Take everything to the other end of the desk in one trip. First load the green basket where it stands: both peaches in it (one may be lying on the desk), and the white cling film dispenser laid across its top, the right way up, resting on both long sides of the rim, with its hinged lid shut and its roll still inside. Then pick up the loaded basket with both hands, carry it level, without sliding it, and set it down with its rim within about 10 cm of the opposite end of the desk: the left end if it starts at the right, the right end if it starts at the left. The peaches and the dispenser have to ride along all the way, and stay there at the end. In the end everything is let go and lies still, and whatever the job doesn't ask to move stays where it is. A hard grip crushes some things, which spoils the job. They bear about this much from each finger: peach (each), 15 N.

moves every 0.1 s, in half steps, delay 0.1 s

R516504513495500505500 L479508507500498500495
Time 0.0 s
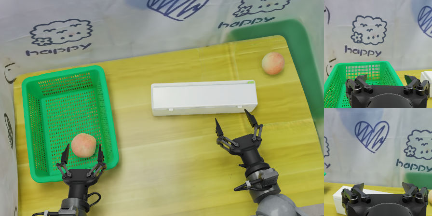C572 R545777338470525592595499531090e634736209 L441781318500528596600497501090e444757158

R533510525491500509500 L456514514500498500495
R565514552484498514500 L413528525498494502485e453512529
R586522572477498519500 L384536533495492503488e443518542
R602524592476502498500 L365544538487488504480
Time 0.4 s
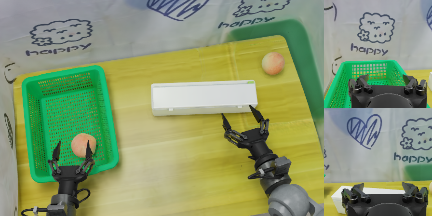C572 R552781345465532588594514532090e637732213 L429785321498529596600497503079e439759162

R600532600473502480500 L361546540482484499486
R576518598482502461500 L366538543478484499480
R559512594488504446500 L370538541474482498487
R545526592487510450500 L402524532480484497487
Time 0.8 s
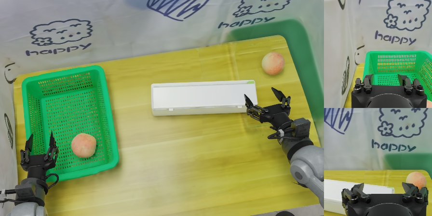C572 R570790361476554581596502527090e641728229 L403794329489543589599498514056e429764175

R550532600490516456500 L430516522486488498493e447496545
R552548597495530491500e451570574 L466508511492496499500e451484517
R554560587503540523500e453562546 L489502504
R563568564503542533500 L504504501
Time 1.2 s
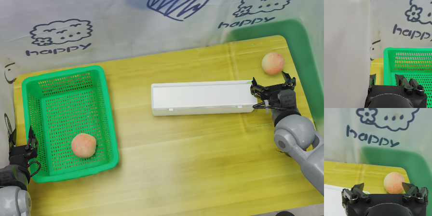C572 R582799379500562578598485512090e634739245 L391797332483551585598498520047e420764183

R555568549505540537500 L502504500
R539550534504530529500 Le467480493
R527538522503520521500 Le459474492
R512514514502510510500 L500504498
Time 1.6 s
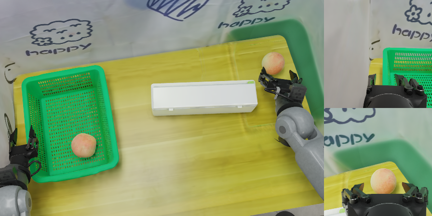C572 R592810388506561579599506488090e627749246 L391797333484551585598498520046e417763183

R506506503 L504504499
hold
hold
hold
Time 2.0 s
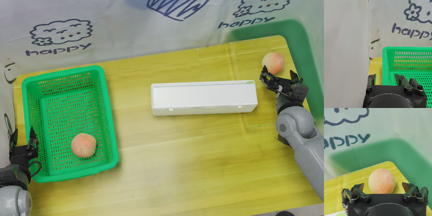C572 R593812389506560580599509485090e625751246 L391797333484551584598498520046e416762183

hold
hold
hold
hold
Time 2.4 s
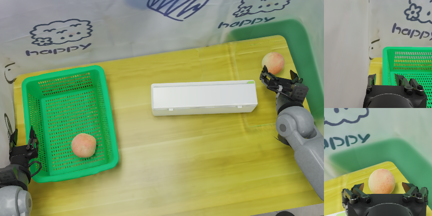C572 R593812389506560580598509485090e625751247 L391797333484551584598498520046e415761183

hold
R501512510
R501522522500504500500
R502532531498506502500
R497534534498506502500
R499534534498506500500
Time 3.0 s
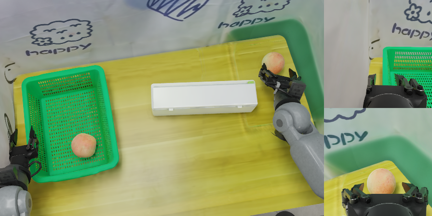C572 R594816393508561579598509482090e621754250 L391797333484551584598498520046e415761183

R497536534500506502500
R497532532500506502500
R500528528498506500500
R497514518500504500495
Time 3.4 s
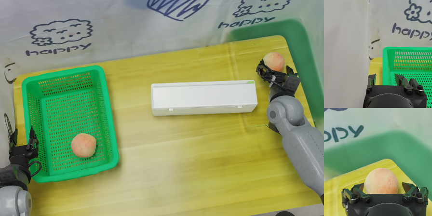C572 R594823399511562578597509478090e615757255 L391797333484551584598498520046e415761183

R497506508500502500495
R500502500500500500493
R500500500500500500493
R500500500500500500493
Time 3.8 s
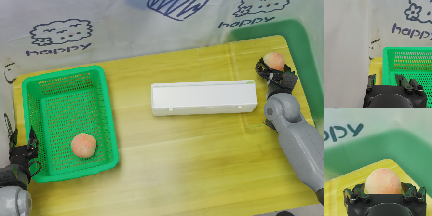C572 R594824400512562577597510477084e613758257 L391797333484551584598498520046e415761183

R500500500500500500493
R500500500500500500493
R500500500500500500493
R500500500500500500493
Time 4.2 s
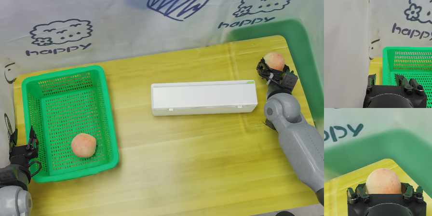C572 R594824400512562577597510477075e613758257 L391797333484551584598498520046e415761183

R500500500500500500493
R500484498500500500493
R501466496500500500493
R502454498502498500493
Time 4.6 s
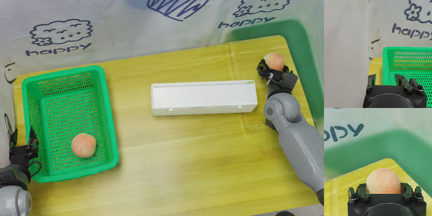C572 R593823400512563577597510477071e613758257 L391797333484551584598498520046e415761183

R502450498502500500506
R504470499
R502484502
R504496501
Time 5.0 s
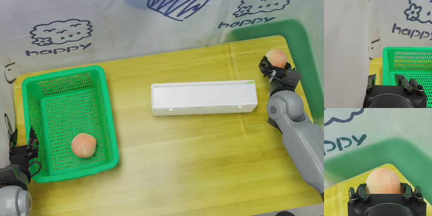C572 R593816399512562577597510477070e615756256 L391797333484551584598498520046e415761183

R504496501
R502496502
R502496502
R502496502
R502496502
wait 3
R482488495500496500500
R463476488
R429460477500492502500
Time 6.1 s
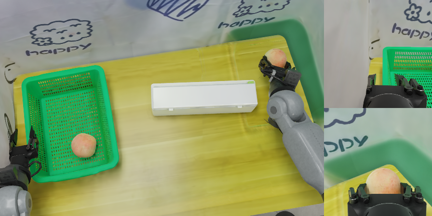C572 R592814399511562578597510478070e616756256 L391797333484551584598498520046e415761183

R400448467500486502500
R376444461498482502500
R369450456496480501500e502494512
R363458453496476501500e503490521
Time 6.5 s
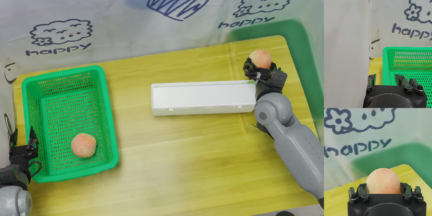C572 R573804392504563577599510486070e615757256 L391797333484551584598498520046e415761183

R367460454496474497500
R368468452494474497500
R358474448492470499500e488490543
R356478448488466498500e492480555
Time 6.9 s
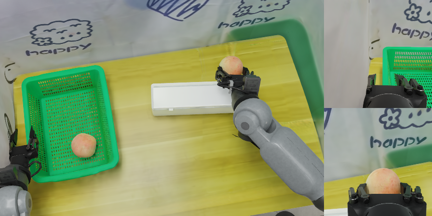C572 R547797382492567574600508504070e613756260 L391797333484551584598498520046e415761183

R368478452487462494500
R367478458484460496500
R357484454482458499500
R363484457480456497500
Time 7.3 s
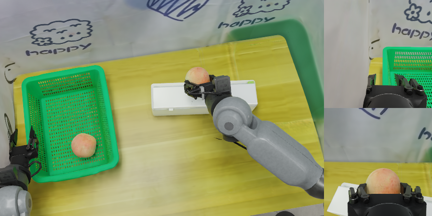C572 R519795371475576560595508530070e610750274 L391797333484551584598498520046e415761183

R374486461481454493500e489362640
R381482470485454494500e470356631
R382480474485456494500
R375484469490462501500
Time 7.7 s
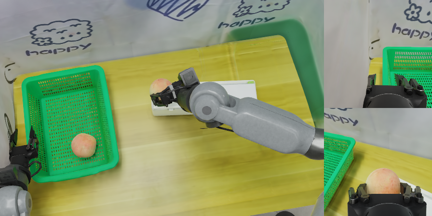C572 R492794360459584536581515557070e606729297 L391797333484551584598498520046e415761183

R367484468495468507500
R363496455498474514500e429478540
R363498455503480521500e433496528
R364502451508486527500
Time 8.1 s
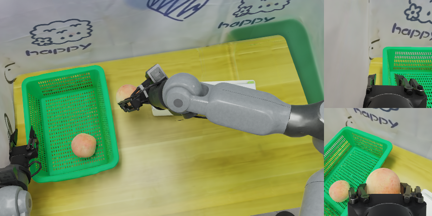C572 R466791354446581524565522572070e593720309 L391797333484551584598498520046e415761183

R364504449510490530500
R365518441509492532500
R363526445509494534500
R389562459505496523500
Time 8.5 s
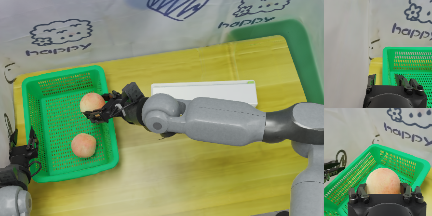C572 R438790347428564527555529578070e582727309 L391797333484551584598498520046e415761183

R414588477501498510500
R440602495
R449602501
R470590500
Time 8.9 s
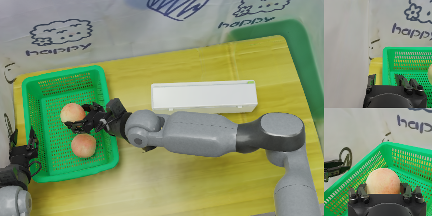C572 R423806344423557528552532580070e569737306 L391797333484551584598498520046e415761183

R484576496e469538475
R495552495e483530479
R497536495
R494514497500500502515
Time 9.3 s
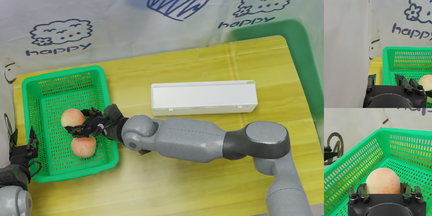C572 R421819345423558527552531580070e563743303 L391797333484551584598498520046e415761183

R495506495500500502515
R497504495500500500511
R499504494
R499504496
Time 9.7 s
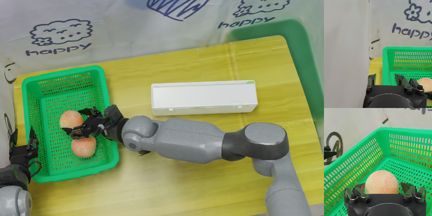C572 R420819345423557528552532580084e562744302 L391797333484551584598498520046e415761183

R499504496
R499504496
R501504496
hold
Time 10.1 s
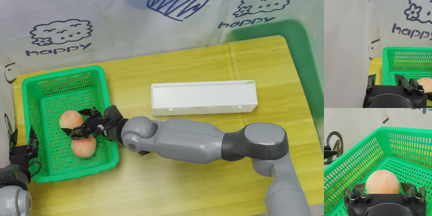C572 R420820344423557527552532580084e562744302 L391797333484551584598498520046e415761183

hold
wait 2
R503480507
R506458513
R518428517
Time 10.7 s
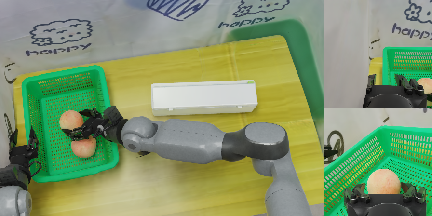C572 R420818344423558527552532580084e563743303 L391797333484551584598498520046e415761183

R526414514
R550398505501498496500
R569386498499494492500
R599418511498484473500e573424529
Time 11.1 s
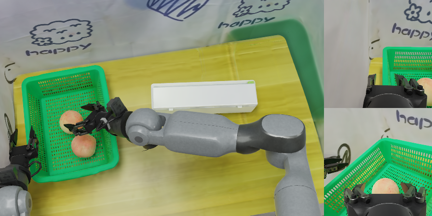C572 R427802343424560525551531580084e571735306 L391797333484551584598498520046e415761183

R624460525499476455500e551402536
R630484540499474449500
R626494539500470447500
R633500544505472456500e486288540
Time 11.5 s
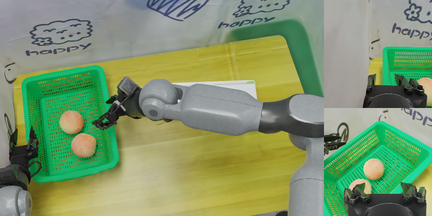C572 R450797343443582508543521588084e581716313 L391797333484551584598498520046e415761183

R647496556518472462500e504326513
R651500545526476486505
R649498532529478506505
R659506522527482522500
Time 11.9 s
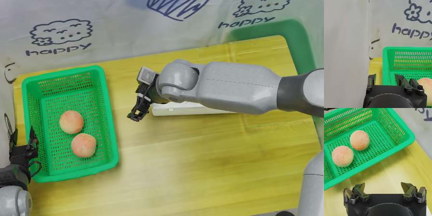C572 R476797351456589510526502597087e587688315 L391797333484551584598498520046e415761183

R656504523529482533500
R662514522524480530500
R662522522520478527500
R655526531517480523500
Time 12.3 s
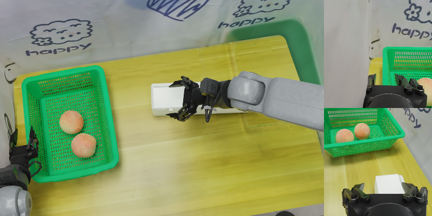C572 R503797355434574516508486599089e615688301 L391797333484551584598498520046e415761183

R653532533514480516500
R615524529511486510500e533534467
R584522523507492505500e519532479
R535506511503496505500
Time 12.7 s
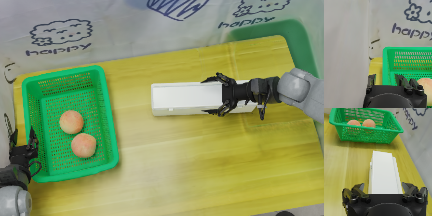C572 R527802359424564512495476597089e626694292 L391797333484551584598498520046e415761183

R517506507
hold
hold
R499512506
R497526508
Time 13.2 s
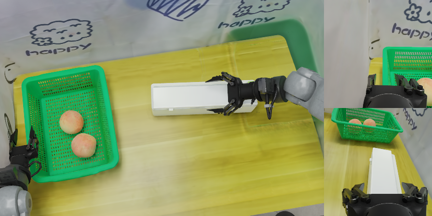C572 R530803360423563512495476597089e626696291 L391797333484551584598498520046e415761183

R493536509
R491540509
R491538509
R491534507
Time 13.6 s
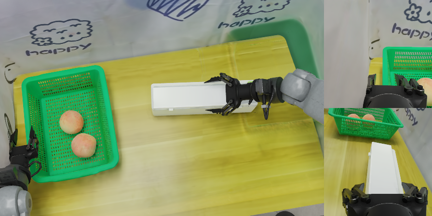C572 R530810362423563512495476597089e623699294 L391797333484551584598498520046e415761183

R493518505500500498460
R496506501500500498460
R496500501500500500460
R496500499500500500460
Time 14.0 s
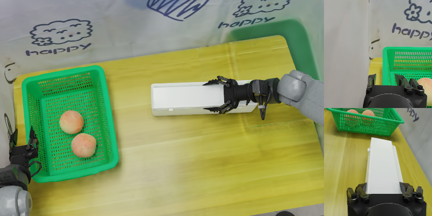C572 R529813363424564512495476597076e621701296 L391797333484551584598498520046e415761183

R496484499500500500460
R498468500500500500460
R498456500
R497448510e521488481
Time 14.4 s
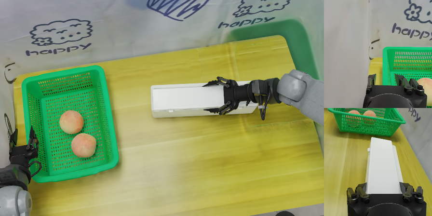C572 R529811361425565511495477597076e622699295 L391797333484551584598498520046e415761183

R497462510e514496486
R494476511
R497488506
R497490504
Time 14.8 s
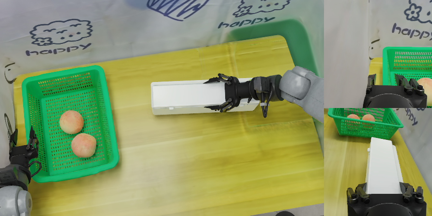C572 R529807362424565512495476597076e624698293 L391797333484551584598498520046e415761183

R497490506
R495490505
R495490505
R497492504
R497494504
hold
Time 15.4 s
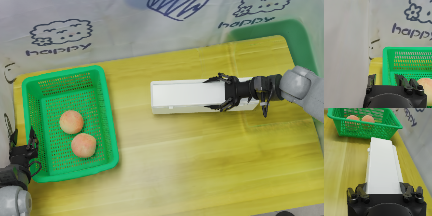C572 R529806362424564512495476597076e624698293 L391797333484551584598498520046e415761183

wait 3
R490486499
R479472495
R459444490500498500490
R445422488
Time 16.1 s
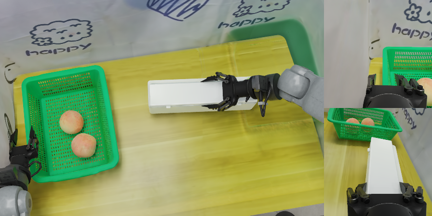C572 R526802362424564512495476597076e625696292 L391797333484551584598498520046e415761183

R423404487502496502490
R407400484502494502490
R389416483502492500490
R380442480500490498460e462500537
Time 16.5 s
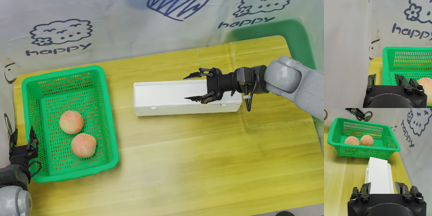C572 R510783360423563511494475597050e624691293 L391797333484551584598498520046e415761183

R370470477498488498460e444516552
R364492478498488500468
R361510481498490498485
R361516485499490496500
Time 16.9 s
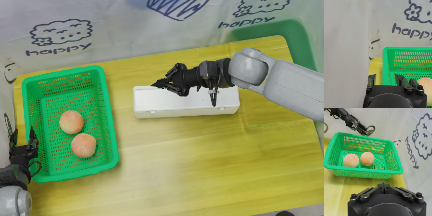C572 R484775358422562507488475596000e613692303 L391797333484551584598498520046e415761183

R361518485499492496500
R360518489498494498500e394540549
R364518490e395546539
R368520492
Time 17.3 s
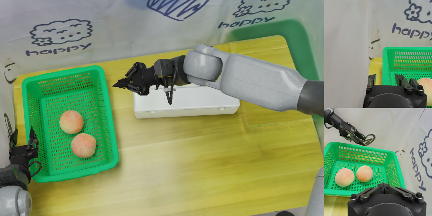C572 R457775357422563504485475595000e592695313 L391797333484551584598498520046e415761183

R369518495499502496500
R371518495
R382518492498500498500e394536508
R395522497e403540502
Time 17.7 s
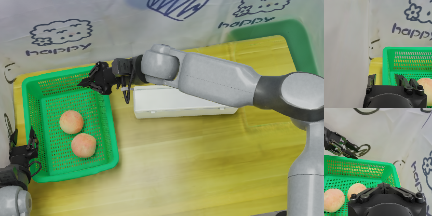C572 R431776358422563505486475596000e572701318 L391797333484551584598498520046e415761183

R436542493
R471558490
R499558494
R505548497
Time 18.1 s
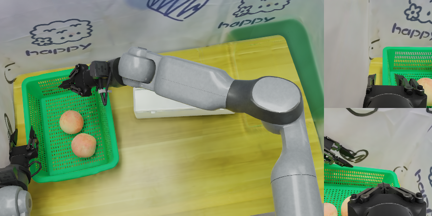C572 R419780358422562505486475596000e560707318 L391797333484551584598498520046e415761183

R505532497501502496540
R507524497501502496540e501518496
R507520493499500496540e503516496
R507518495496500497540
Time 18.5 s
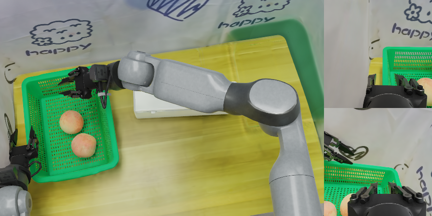C572 R419783358422563506487475596033e559709317 L391797333484551584598498520046e415761183

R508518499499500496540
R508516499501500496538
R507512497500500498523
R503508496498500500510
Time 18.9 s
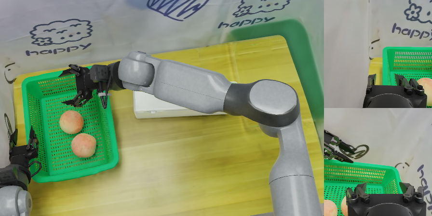C572 R420785358423563505486475596083e559710317 L391797333484551584598498520046e415761183

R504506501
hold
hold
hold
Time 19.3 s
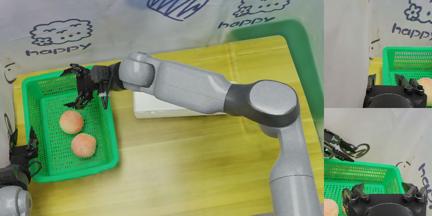C572 R420785358423563505486476596089e560710317 L391797333484551584598498520046e415761183

R518502499501502494500
R539504498500506486500
R573506497502510476500
R600506495501514468500
R620506496503514468500
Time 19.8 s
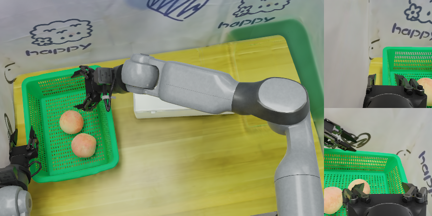C572 R431788357433574509489478597089e565706318 L391797333484551584598498520046e415761183

R626506499504512472500
R632512499507506481500
R631512501510502489500
R637518504512498500500
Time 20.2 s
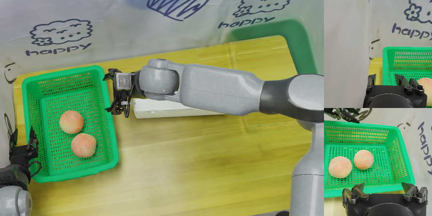C572 R455790356447583516491476597089e580699317 L391797333484551584598498520046e415761183

R637518506515492510500e630480457
R644524507512492514500e634490443
R648526512508494515500
R644532509499498520500
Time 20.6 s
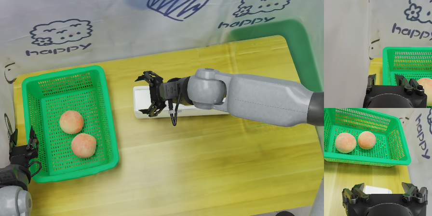C572 R480792357439576520487465593089e603697308 L391797333484551584598498520046e415761183

R644538509493500519500
R638542510485504518500
R627540513481506517500e557530444
R597534512484506512500e536528461
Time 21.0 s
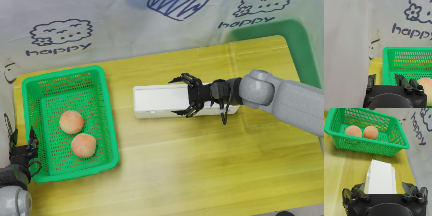C572 R504798357427567514490469595089e621700296 L391797333484551584598498520046e415761183

R569526512489508508500
R530510504493504503500
R512506502
hold
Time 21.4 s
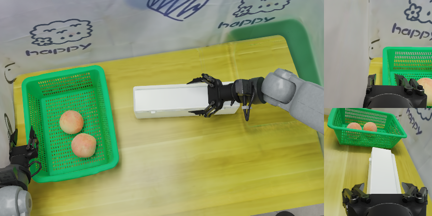C572 R516802358424565511494476597089e625703291 L391797333484551584598498520046e415761183

hold
hold
R498510502501502496500
R497524504501502490500
R492536501501500492500
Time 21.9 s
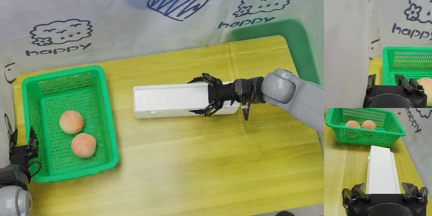C572 R516804359426566513495476597089e624704292 L391797333484551584598498520046e415761183

R487542504
R493546505
R493544503
R496528501500500500460
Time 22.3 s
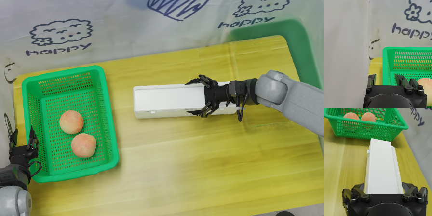C572 R515811361428568513495475597089e621706294 L391797333484551584598498520046e415761183

R498514498500500500460
R500504498500500500460
R500504498498500500460
R500488498498500500460
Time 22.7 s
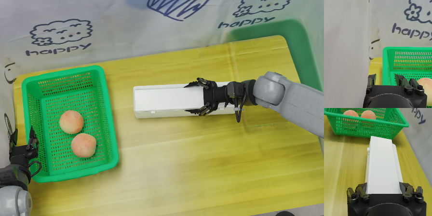C572 R514813361427567513495475597076e620707295 L391797333484551584598498520046e415761183

R500474498500500498460
R500460498
R495450503
R495462507
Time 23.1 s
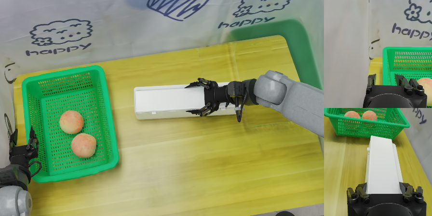C572 R515810360429569512494476597076e621705294 L391797333484551584598498520046e415761183

R493476509e505504493
R495488505e503508494
R495490503
R497490504
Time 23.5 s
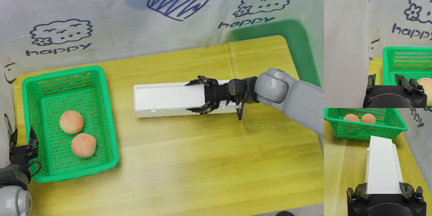C572 R515807360429569513494476597076e623705293 L391797333484551584598498520046e415761183

R495490503
R495490503
R495492503
R498496502
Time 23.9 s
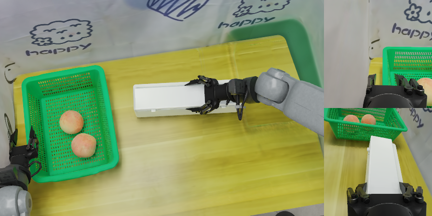C572 R514806360428569513494476597076e623705293 L391797333484551584598498520046e415761183

hold
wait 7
R494488499
R486476496
R474452496500498502490
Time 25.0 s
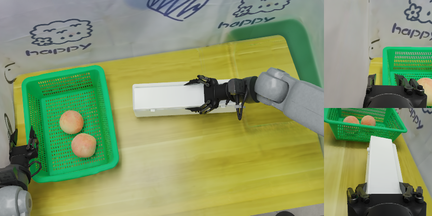C572 R514805360428568513494476597076e623704293 L391797333484551584598498520046e415761183

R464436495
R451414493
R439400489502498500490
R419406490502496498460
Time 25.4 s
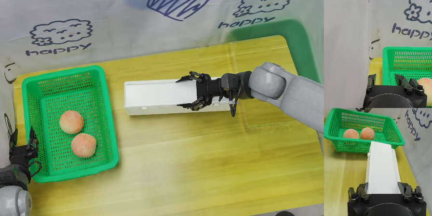C572 R505791359427567513494476597061e623701294 L391797333484551584598498520046e415761183

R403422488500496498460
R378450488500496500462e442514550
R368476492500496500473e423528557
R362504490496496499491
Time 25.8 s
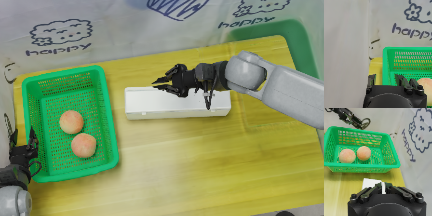C572 R485776359427567513494474596005e615699300 L391797333484551584598498520046e415761183

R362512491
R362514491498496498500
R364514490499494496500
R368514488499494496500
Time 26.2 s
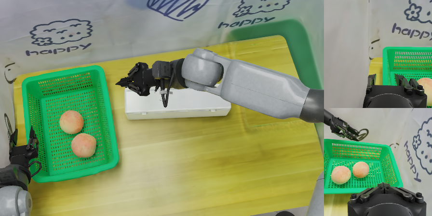C572 R459775359427567512493475597000e596703311 L391797333484551584598498520046e415761183

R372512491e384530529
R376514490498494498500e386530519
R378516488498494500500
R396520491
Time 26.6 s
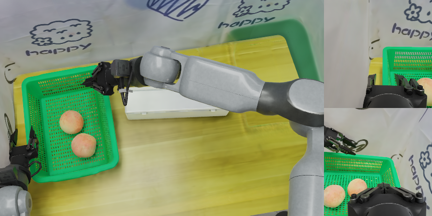C572 R434775359427567509490475596000e575707317 L391797333484551584598498520046e415761183

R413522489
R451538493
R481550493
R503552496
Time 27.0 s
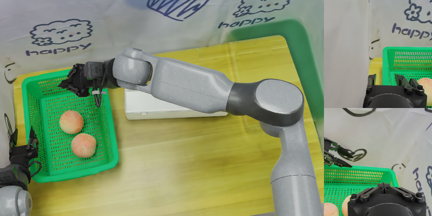C572 R419778358426566509489475596000e560710317 L391797333484551584598498520046e415761183

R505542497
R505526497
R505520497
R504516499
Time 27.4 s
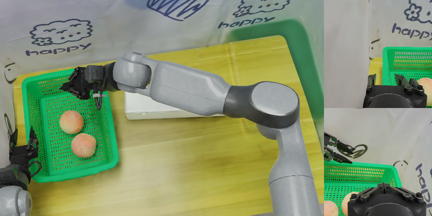C572 R419783358426567509489475596000e559712317 L391797333484551584598498520046e415761183

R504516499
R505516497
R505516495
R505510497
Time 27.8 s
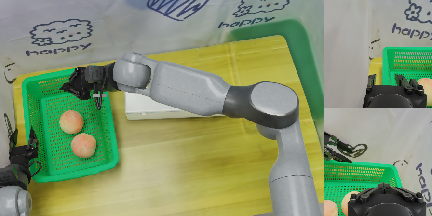C572 R420784358426567509489475596000e559712317 L391797333484551584598498520046e415761183

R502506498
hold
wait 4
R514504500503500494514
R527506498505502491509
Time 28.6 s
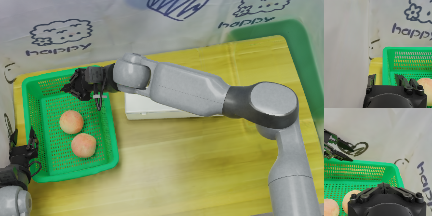C572 R420785357427568509488476596001e560712317 L391797333484551584598498520046e415761183

R551506497511508483523
R571510496513512478517
R584510494513508480533
R592514495511506481524
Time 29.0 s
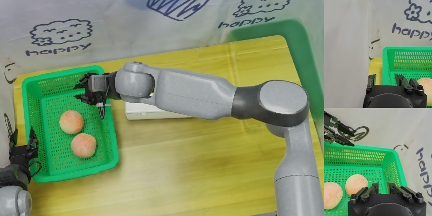C572 R431788357438576518490470595026e565709317 L391797333484551584598498520046e415761183

R609520502506500487536e573458501
R615522503503492494525e588454495
R633526518497488506532
R637530516487484516520
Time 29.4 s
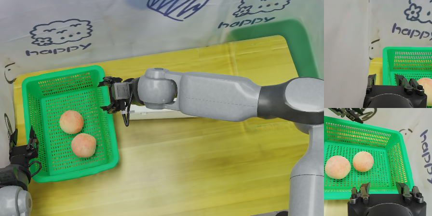C572 R451792355441579518485468593066e579704316 L391797333484551584598498520046e415761183

R644534524474496526519
R640534525465508533510
R620532522463514533506
R600526519463518531500e562558453
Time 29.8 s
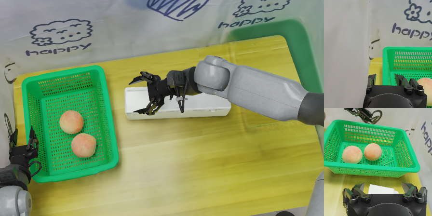C572 R474797356425566500485483597088e600708309 L391797333484551584598498520046e415761183

R569518514472514524500e538548465
R549514511482510515500
R521504507493506507500
R507500507
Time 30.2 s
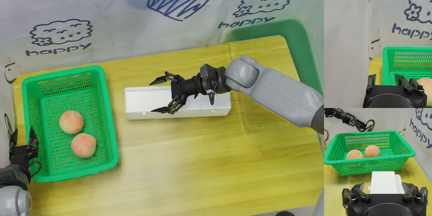C572 R486800357416554495494500600089e607715303 L391797333484551584598498520046e415761183

R502496502
R500494502
R500494502
R500496502
R500496502
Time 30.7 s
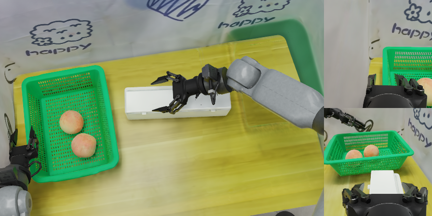C572 R487801358416554496495500600089e608716302 L391797333484551584598498520046e415761183

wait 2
R500512500
R500524500
R500536500
R498538498
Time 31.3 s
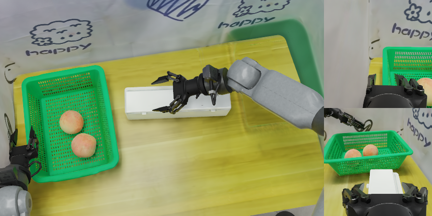C572 R487802358415553496495499600089e607717302 L391797333484551584598498520046e415761183

R499536496
R499534496
R498522498
R498510498
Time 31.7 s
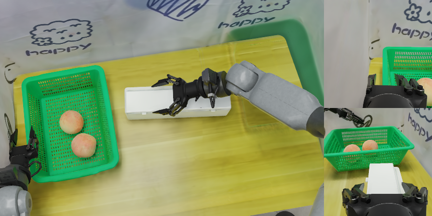C572 R487808358416553496495499600089e605719303 L391797333484551584598498520046e415761183

R498504498500498500476
R498504498500498500476
R498504498498500500482
R498504498498500500494
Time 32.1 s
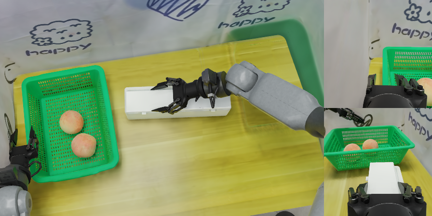C572 R487809358415553496495499600072e605720303 L391797333484551584598498520046e415761183

R498500498510500499494
R499496496520500501493
R504490488538500502490
R506484487552500502490
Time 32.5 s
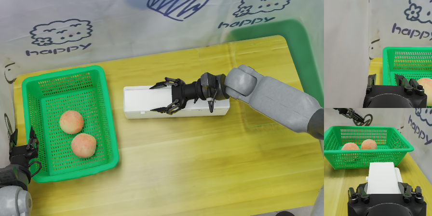C572 R486808359415553503495487599072e607719301 L391797333484551584598498520046e415761183

R509484479556498502504
R509484477558498503500e547510458
R509486477560500503490e541520458
R508488475560502505490
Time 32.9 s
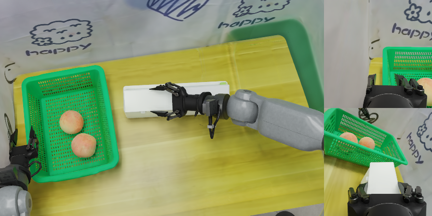C572 R486804357414545524495445584072e615719295 L391797333484551584598498520046e415761183

R506490473558500505504
R502494470558500505500
R502496472560500505490
R500500470560500503490
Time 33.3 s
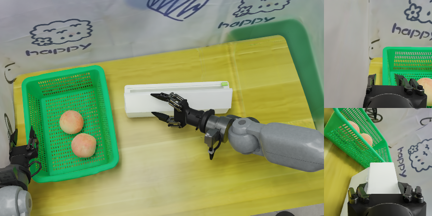C572 R488801353413527542497413550072e618725290 L391797333484551584598498520046e415761183

R498502471560500503504
R498504473560498505500
R496510473556498504490e468562483
R495512477554500502490e464564483
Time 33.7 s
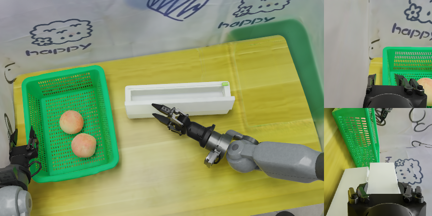C572 R488800348413504549499400506072e614733288 L391797333484551584598498520046e415761183

R496510485540500502504
R497508491528500502500
R498502500514502502514
R497500504504502501510
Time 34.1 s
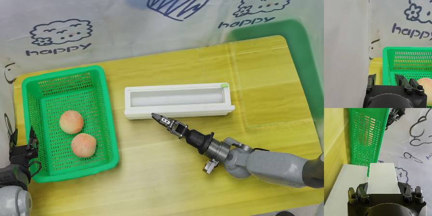C572 R488802344413490548501402480073e609742286 L391797333484551584598498520046e415761183

R500496486500500500508
R501498464
R506502430
R507502410
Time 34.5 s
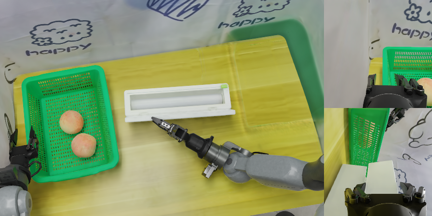C572 R488802339413489548501402479082e610742284 L391797333484551584598498520046e415761183

R510498408498500500495
R508488416498500500495
R506476446498500500489
R506470475498500500491e527488480
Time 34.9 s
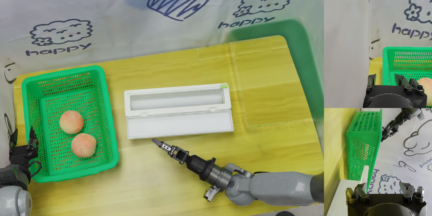C572 R488800322413489548501402479077e615742280 L391797333484551584598498520046e415761183

R507480497500502500494e518494485
R508494503
R504502503
R503498505
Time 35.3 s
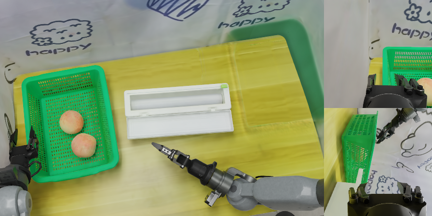C572 R489797320413489548501402479070e618741278 L391797333484551584598498520046e415761183

R503498505
hold
hold
hold
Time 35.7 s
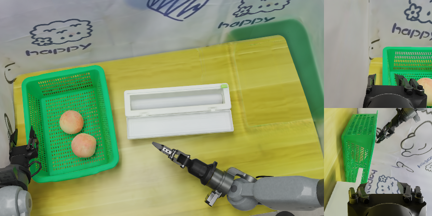C572 R489796320413489548501402479070e618740278 L391797333484551584598498520046e415761183

R486492514496494499495
R472484528490488499495
R463472561472482496486
R457468585456478494489
R482472594449488488487
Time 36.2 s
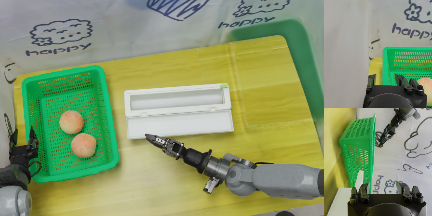C572 R483796327408500540499400497060e618735283 L391797333484551584598498520046e415761183

R505488588444496482492
R524502572442502479491
R533506574442506479494e517458507
R539510566440504481493e509468507
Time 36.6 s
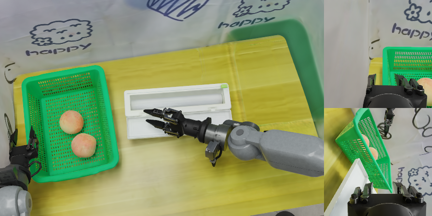C572 R484797343409529531485410541048e621724288 L391797333484551584598498520046e415761183

R544510571440506483495
R554512573439508487493
R556510571439508491495
R564514570438510495493
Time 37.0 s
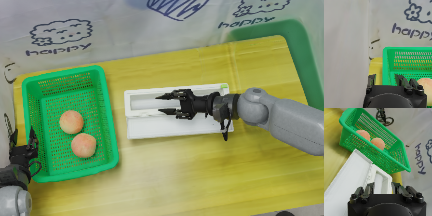C572 R494802354415550515479442578040e620719291 L391797333484551584598498520046e415761183

R568514571437512499495
R573516566441514501494
R574516562445514504500
R556516545461512504500e455534518
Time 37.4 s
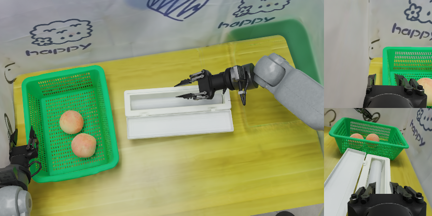C572 R509804365415553496485483598033e613719297 L391797333484551584598498520046e415761183

R538516532473510502500e464532511
R514510512486506502500
R503506509
R496502499
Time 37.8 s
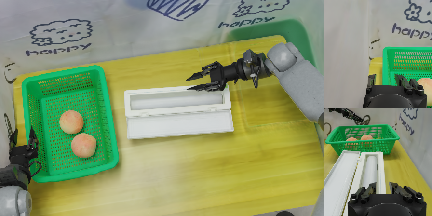C572 R516806371414551493491500600032e607723300 L391797333484551584598498520046e415761183

R496502499
hold
hold
hold
hold
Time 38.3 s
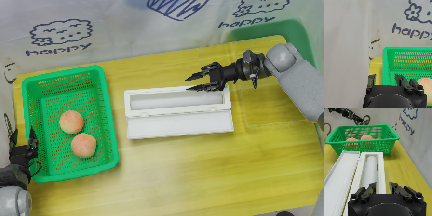C572 R516806371414551493491500600032e607724300 L391797333484551584598498520046e415761183

hold
R486510498
R470518498
R465528493
R469532493
R475532494
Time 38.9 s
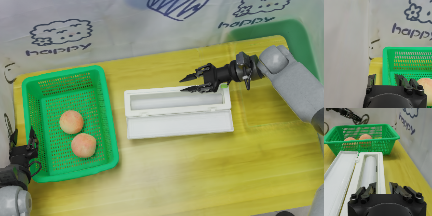C572 R510810371414551493492500600032e604726301 L391797333484551584598498520046e415761183

R475530494
R477530494
R477530494
R486518496
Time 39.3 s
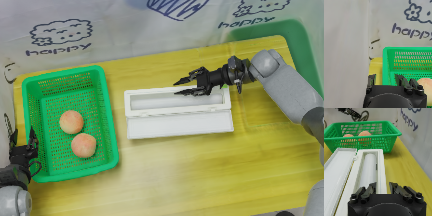C572 R506815370414551493492500600032e599729302 L391797333484551584598498520046e415761183

R494508497
R502502500500500500468
R502502500500500500468
R500502498500500500479
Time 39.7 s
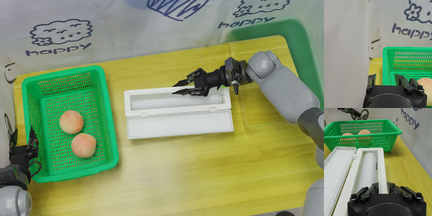C572 R504817370414551493492500600019e598730302 L391797333484551584598498520046e415761183

R500502500502500500483
R500490500502500500483
R502478498500500500483
R502468500
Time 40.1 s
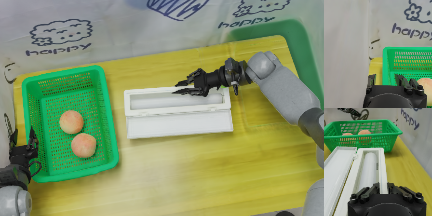C572 R504817369414551493492500600017e598729302 L391797333484551584598498520046e415761183

R501460506
R499470508
R499482506
R497488506
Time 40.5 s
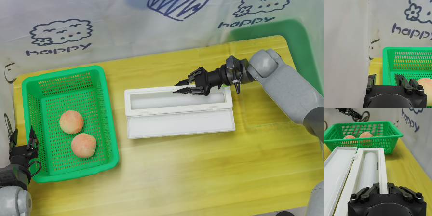C572 R505813369414551493491500600017e601727301 L391797333484551584598498520046e415761183

R497488506
R497488506
R497488506
R497490506
R497492504
R500496502
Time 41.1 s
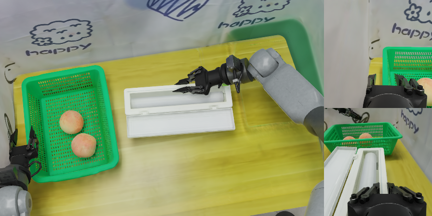C572 R505812369414551493492500600017e601727301 L391797333484551584598498520046e415761183

hold
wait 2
R498488500 L499516510
R496476499 L499530520
R494458499 L500546526
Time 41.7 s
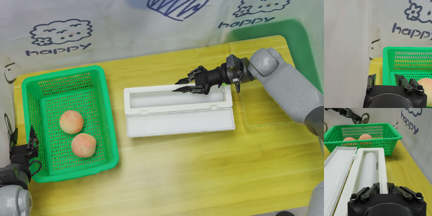C572 R504810369414551493492500600017e602726301 L391799334484551585598498520046e414761184

R492448499 L500550528498500502500e475496529
R492440501 L500548526e470492528
R492438501 L498542524
R492438499 L500528514
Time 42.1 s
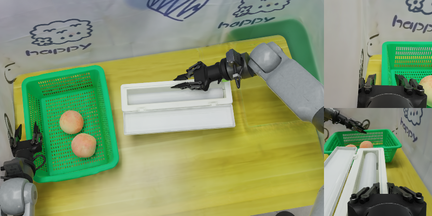C572 R503801369414551493492500600017e606721301 L391807339483551584598499520046e411761189

R490438499502502500490 L499510504
R484440498 Le484490500
R478440497 Le480486501
R464450497
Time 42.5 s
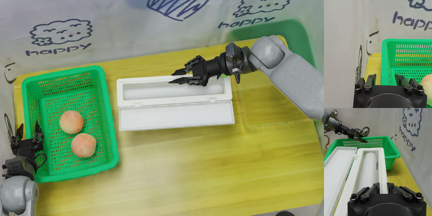C572 R500789369414551494493500600017e610717300 L390810340483552584598499520046e410761190

R452460497e495502503
R434476492500500500490e480512509
R417486490
R401498483 Le478484501
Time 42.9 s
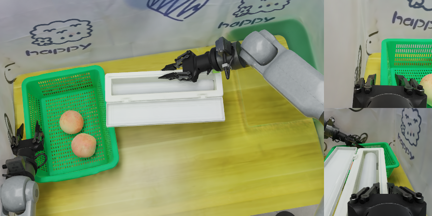C572 R491783369414551495494500600017e608716301 L391810340483552584598499520046e409760190

R393500484 Le474482500
R389498483
R393498486500500502490
R393500486e439526519
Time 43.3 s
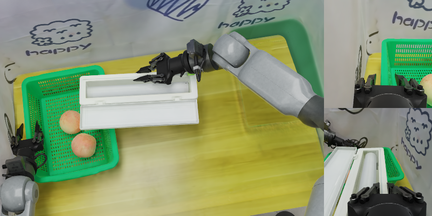C572 R472783367414551495494500600017e599719306 L391810340483552584598499520046e406758190

R393500482
R392500482 Le478484501
R391500484500500500490 Le477482503
R391500484
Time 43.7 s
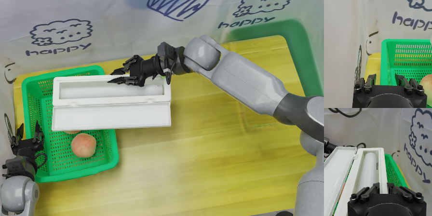C572 R453783366414551496496500600017e586722310 L391809340483552584598499520046e405757191

R390498480502500502490
R392496482e420522504
R396498480500500502490
R408502482
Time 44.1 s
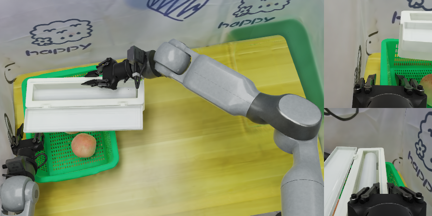C572 R433783364414551498497499600017e572725312 L391810340483552584598499520046e403756191

R420506482 Le482486501
R451522489 Le481484503
R475534490
R493538493
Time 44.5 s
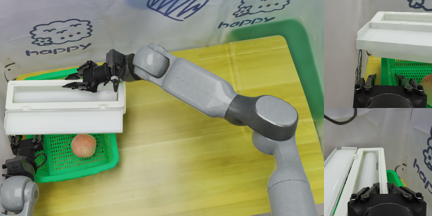C572 R421785363414550498497500600017e561727312 L391809340483552584598499520046e401754191

R495530493
R493514493500500500514
R495506493500500500514
R495504493500500500512 Le488490502
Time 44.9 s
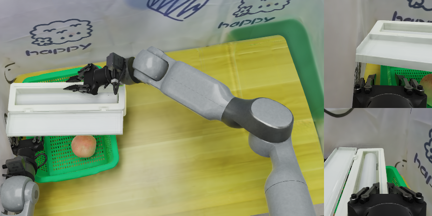C572 R421789363413550498498500600022e559729311 L391810340483552584598499520046e401754191

R499510494 Le490490502
R499510494
R501512494
R501512494
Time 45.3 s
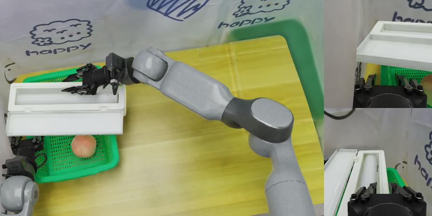C572 R420788362413550498498500600030e559729311 L391809340483552584598499520046e400753191

R501508496
R500504498
hold
hold
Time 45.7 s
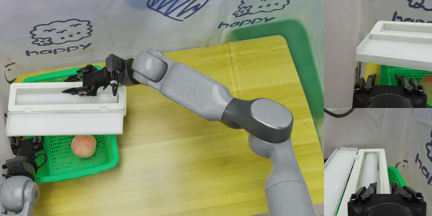C572 R420789362414550498498500600030e560729311 L391810340483552584598499520046e400753191

R514484504
R527466508
R554446504506498503500
R573436499509498505500
R602456479523494511508
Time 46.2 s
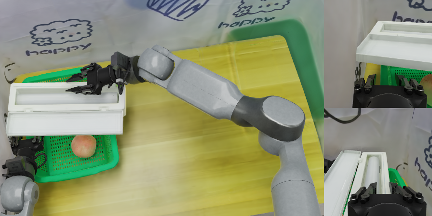C572 R426782360413549498496498600030e568727311 L391810340483552584598499520046e400753191

R621474459536490517508
R640498444541488520513
R644504441541488520509
R646506441541488520512
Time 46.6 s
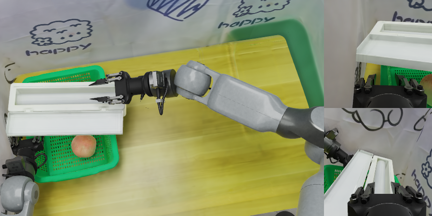C572 R447775351407536502490470595042e595728304 L391810340483552584598499520046e400753191

R644504443541488520508e624504411
R606538439539490520514e581524421
R566566437539490520511
R497562449521494511508
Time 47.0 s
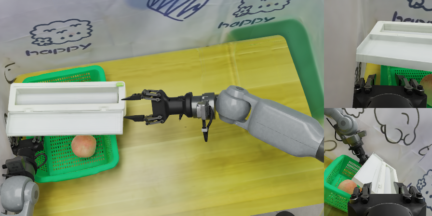C572 R469777339402519501489439578056e614730290 L391810340483552584598499520046e400753191

R450544480504500503500
R445488492479502503493
R468462497457506502493
R489444517447508502485e502494502
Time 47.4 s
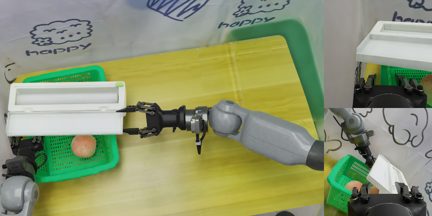C572 R463783334401517501491443582058e611736289 L391810340483552584598499520046e400753191

R497438532443508502489e504494503
R502448555441510501490
R500460565443510502495
R498490579449510501506
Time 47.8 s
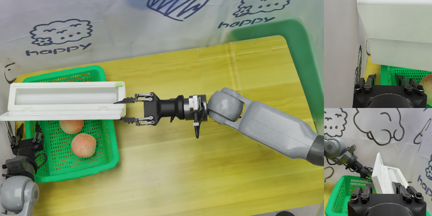C572 R462774340401517499496484599044e610735291 L391810340483552584598499520046e400753191

R496514580455510501508
R532518557470508500509
R565510528484506498505
R561518497478516485500
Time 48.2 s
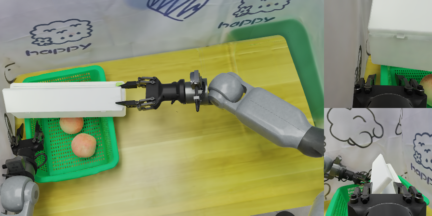C572 R465775351401516499501512599052e607735293 L391810340483552584598499520046e400753191

R541532470468528473500
R515528440462530470500e553492457
R508532434460530468500e533502467
R495526441466536471500
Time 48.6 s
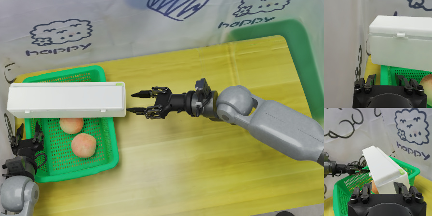C572 R472783346408538513526533591053e616733287 L391810340483552584598499520046e400753191

R486526447470542473500
R473524448475546478495
R461522452483550481495
R450520456488552486495
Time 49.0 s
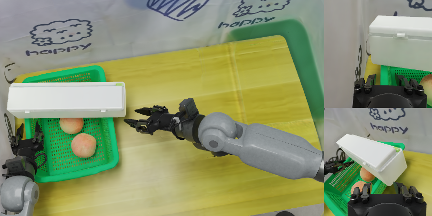C572 R472791339427560533563539567051e612740284 L391810340483552584598499520046e400753191

R441518459492554489500
R441520461493552491500
R437520460493548491500
R450518470495536493500
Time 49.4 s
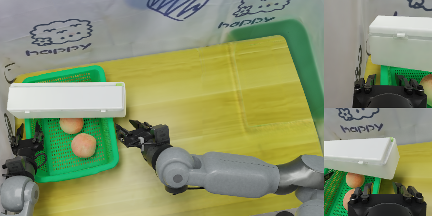C572 R466796335453569556588533533048e591756284 L391810340483552584598499520046e400753191

R457510475496524497500
R479506489498512498500
R489502494
hold
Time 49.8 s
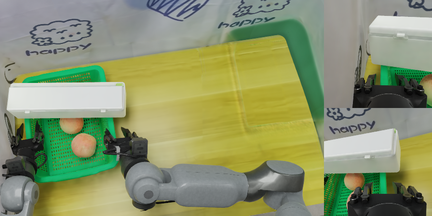C572 R460797331464571561593531519048e574762282 L391810340483552584598499520046e400753191

hold
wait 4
Le521518497
Le545536495
Le557544494
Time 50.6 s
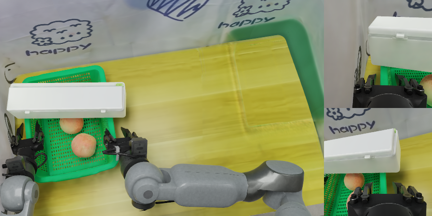C572 R460798331464571561593530519048e574762282 L391809341483551584598500520046e402755191

L496502497e561544497
L496502497e571548500
L497504495e578550504
L497504495e584550508
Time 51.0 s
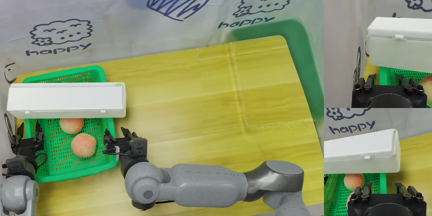C572 R460798331464571561593530519048e574762282 L391809341484551584598499519046e412762191

L494504497e581546512
L494504497
L497506493
L499506494
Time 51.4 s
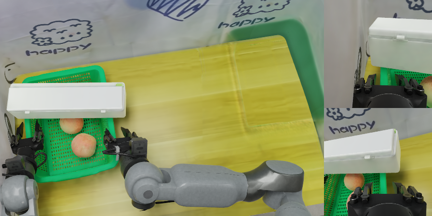C572 R460798331464571561593530519048e574762282 L390809341483551584598499520046e421767192

L503506496
hold
hold
hold
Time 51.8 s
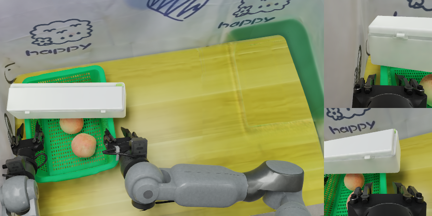C572 R460798331464571561593530519048e574762282 L391810340483551584598499520046e423769192

hold
hold
hold
hold
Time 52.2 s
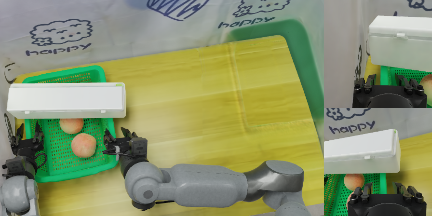C572 R460798331464571561593530519048e573762282 L391810340483552584598499520046e424769192

R492516511 L500500502
R487530522
R481542530 L498500502
R479546531 L500502502e482490497
R481544530 L497502504e478490497
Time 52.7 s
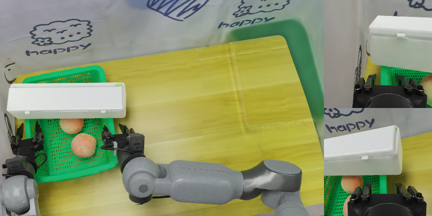C572 R457804336464571561593531519048e572762283 L390810341483552584598499520046e423769193

R482540526
R488522514500500500460 L502502500500500502460
R495508503500500500460 L502500502502500502460
R496500497500500500463 L502500502502500500466e484492496
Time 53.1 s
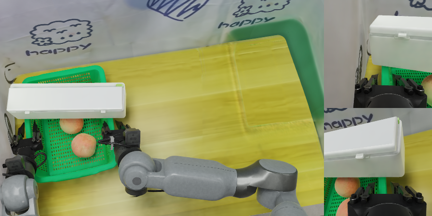C572 R455810341465571561593530519028e570762283 L390810341483551584598500520028e421768192

R496500497500500500482e501494508 L500502500500500500480e484492498
R498500498500500500483e501494508 L500502498500500502480
R498500498500498500483 L500502498500500500480
R498496498 L500496498
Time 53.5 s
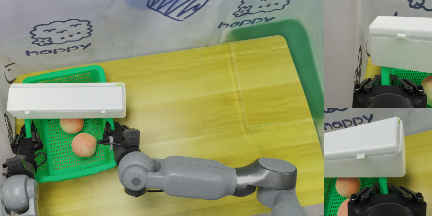C572 R454810341465571561593530518018e569762284 L390810341483551584598500520021e420767192

R498492498 L500492498
R500482498 L500482500
R500472500 L500472502e474486496
R497462504 L497462504e466482495
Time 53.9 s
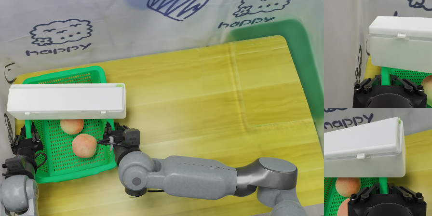C572 R455809340465572561594530519018e570761284 L391809340483552584598499520021e419767192

R495456505 L497454508
R495462505e499484522 L497460508
R493466505e499482522 L495464507
R495474505 L495472507e474484498
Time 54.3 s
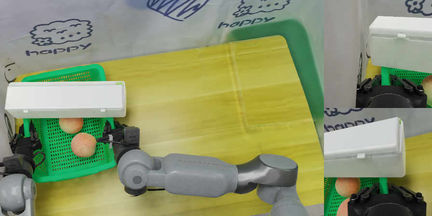C572 R455804340465572560594530519018e570760286 L391804340483553583598499520020e415764191

R495482503 L497480506e476484498
R496488501 L497488504
R496488501 L497490504
R495488503 L497488506
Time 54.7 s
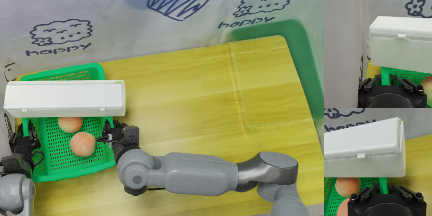C572 R455803340465572561594530519018e570759287 L391803340483552584598499520020e413763191

R495490503 L497490506
R498492502 L497492504
R498494500 L499494504
R498496500 L498496502
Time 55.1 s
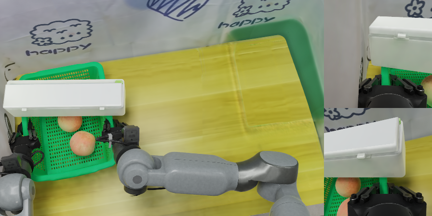C572 R455802340465571561594530519018e570759287 L390802341483551584598499520020e413763191

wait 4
L500500500
R502500498 L502500500
R510500498 L512500498
R521502495 L521500495e483486491
R540504492 L540502492e482484487
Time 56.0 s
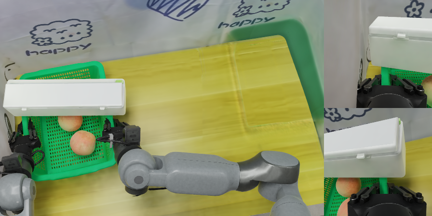C572 R456801340464571561593530519018e571758287 L391801341483551584598499521021e413763190

R552506490 L554504490
R573506487500504500490 L576504495500506500490
R588506483500508500490 L589504497500508500490
R606506481500512498490 L606504508500514500490e493498507
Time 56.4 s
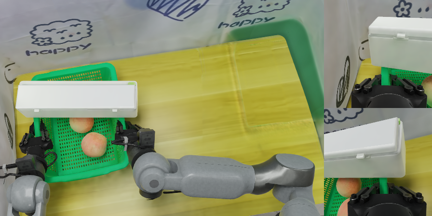C572 R466801338465570562593531518018e581758285 L402801340484550585598500519021e412762189

R614508481500516498490 L617504515500518500490e483496518
R622506482500522498490 L629500531500524500490
R626508482498526498490 L635498542500528500490
R625508486498528498490 L637498555502530498490
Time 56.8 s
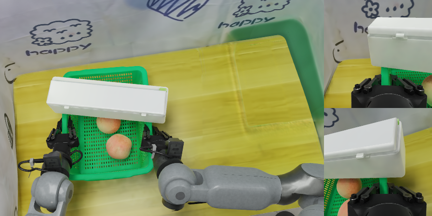C572 R488801335473570567595531505018e596757278 L425802345494550586600501506021e411762195

R621508490500530498490e558504440 L637500559500532498490e488508581
R616508493500532498490e548508436 L638502565500534498490e488504595
R612510494498532500490 L640502567500536500490
R611510498498532498490 L643504570500534498490
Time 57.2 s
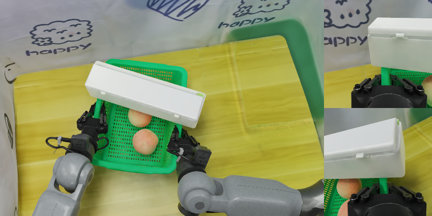C572 R511801334489569571594532484018e607757268 L451801357514550586599500484021e410764211

R609506502498534498490 L643500572500534498490
R605506503498534498490e505540398 L643500572500534498490e520494620
R602508505498534498490 L645500570500534500490e526486623
R600516497496536499490 L648506563498536500490
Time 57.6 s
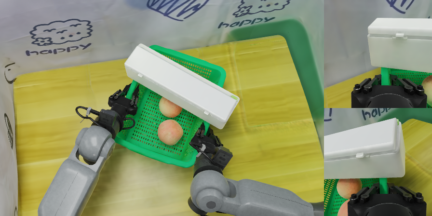C572 R532800336506568573588531464018e611760255 L479801372534549581592500461021e415765233

R598516494496536501490 L653508559498536500490
R596516494498534502490 L652506555498534500490
R597512498498530500490 L652504551500530500490
R593512502496526499490e473514437 L641504543500526500490
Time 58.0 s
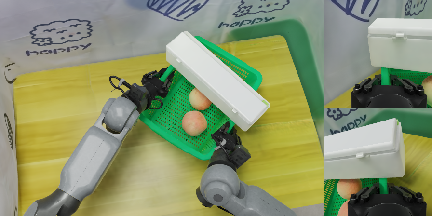C572 R551800337523568569577532444018e604768234 L508801385552549570580500441021e425761256

R590512503496522499490e474512446 L634504538500524500490e574460590
R580512506498518500490 L617504532498518500490e569458577
R574510507498514498490 L603504528498514500490
R561516509498508498490e493502469 L582508520500510500490
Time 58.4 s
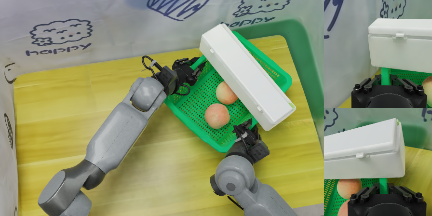C572 R568800339533569565567532433018e601770225 L533801393562549562571500430021e440754272

R555520508e484504461 L566512516
R538530500 L545524507
R529532498 L536526503e518468531
R514532498e481506479 L520526501
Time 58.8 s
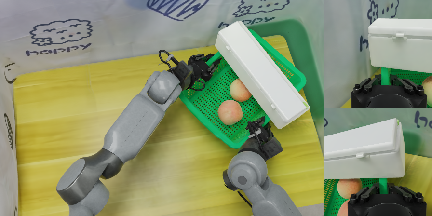C572 R578803341535568565566532431018e600770220 L544804396564548560569500428021e449750279

R507532497498500498490e471510475 L512522500502504502490
R501534492 L509522495
R501532492 L509520495
R505522495 L510512498
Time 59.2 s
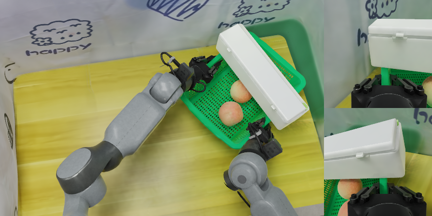C572 R579807342535568565565532431018e597771217 L545808397564548560569499428021e449744284

R501520494e474508484 L507512497
R499516494496500497529e470508483 L505512495500502502526
R499516492496502499529 L505512495500502502526
R501514492496500499525 L505510493498502500523
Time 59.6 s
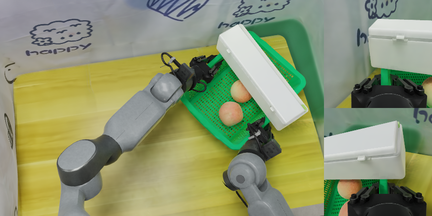C572 R579808342536567565566532431029e594772215 L546809397564547561569500427031e448739287

R503516490496500499508 L503510494498502502507
R503516490 L503510492
R503516490 L503510492
R503512492 L503508494
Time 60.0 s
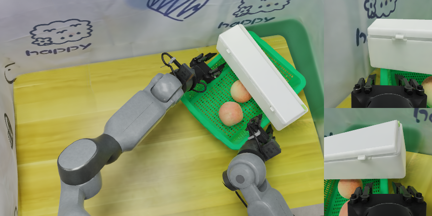C572 R579809342535567565565532431045e593772215 L546809397564547560568501427046e448738287

R501508494 L501506496
R500506498 L500504498
L502502498
hold
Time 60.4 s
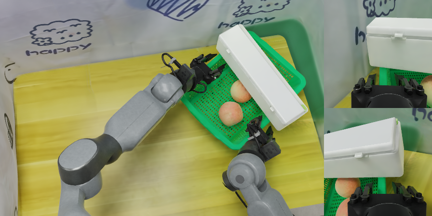C572 R579810341536568564565531431045e593772215 L546810396564547560568500427046e448738287

hold
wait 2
R495484491 L489486490
R490468482 L479470481
R483452475502500500511 L467450475500500498508
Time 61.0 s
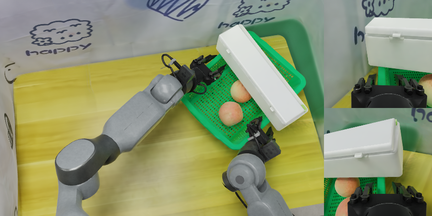C572 R579808340536568564565530431045e593772214 L545809395564548560568500427046e445738287

R480448471502500500511 L470436471500500498508
R478450470500498502524e469506477 L466416469500500498524
R480456473500500502519e463508478 L465402466502502498520
R487468480502502502519 L471414475503502496521
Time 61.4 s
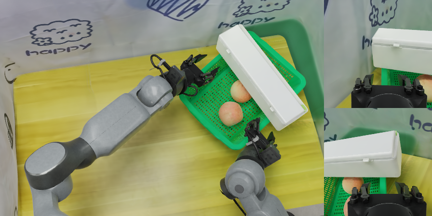C572 R576799334536568564566529431065e591772212 L536797389563549560569500427064e430735285

R488478488502500502511 L483438481503502496511
R495490493500500502506 L494470489500502498506
R496496497e485502492 L496488497
Re485502492 L500496500
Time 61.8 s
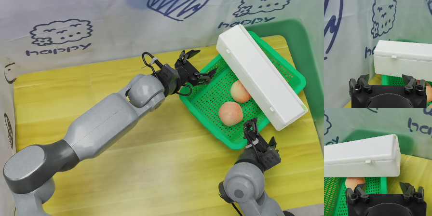C572 R574795332536568564566530431079e588772211 L533787386565548560568500427079e421732283

hold
L498498502
L498498502
hold
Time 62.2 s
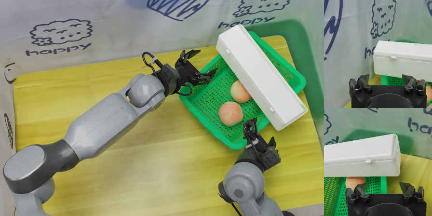C572 R574795332535568564566530431080e587773210 L533787386565547559568499426079e421732283

hold
hold
hold
hold
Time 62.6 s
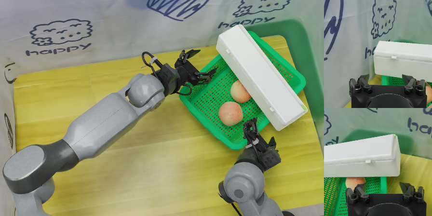C572 R574795332535568564566530431080e587773210 L533787386565547560568499427079e421732283

hold
hold
hold
hold
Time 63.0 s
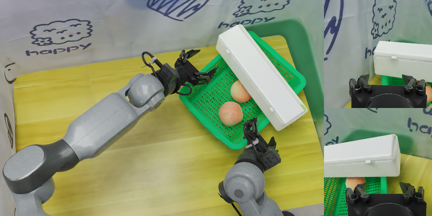C572 R574795332535568564566531431080e587773210 L533786386565547560568499427079e421732283

hold
hold
hold
hold
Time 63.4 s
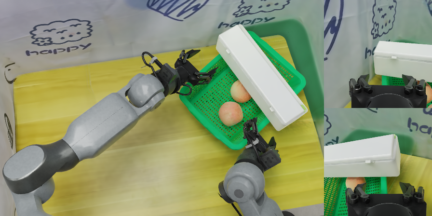C572 R574795332535568564566531431080e587773210 L533786386565547560568499427079e421732283

done
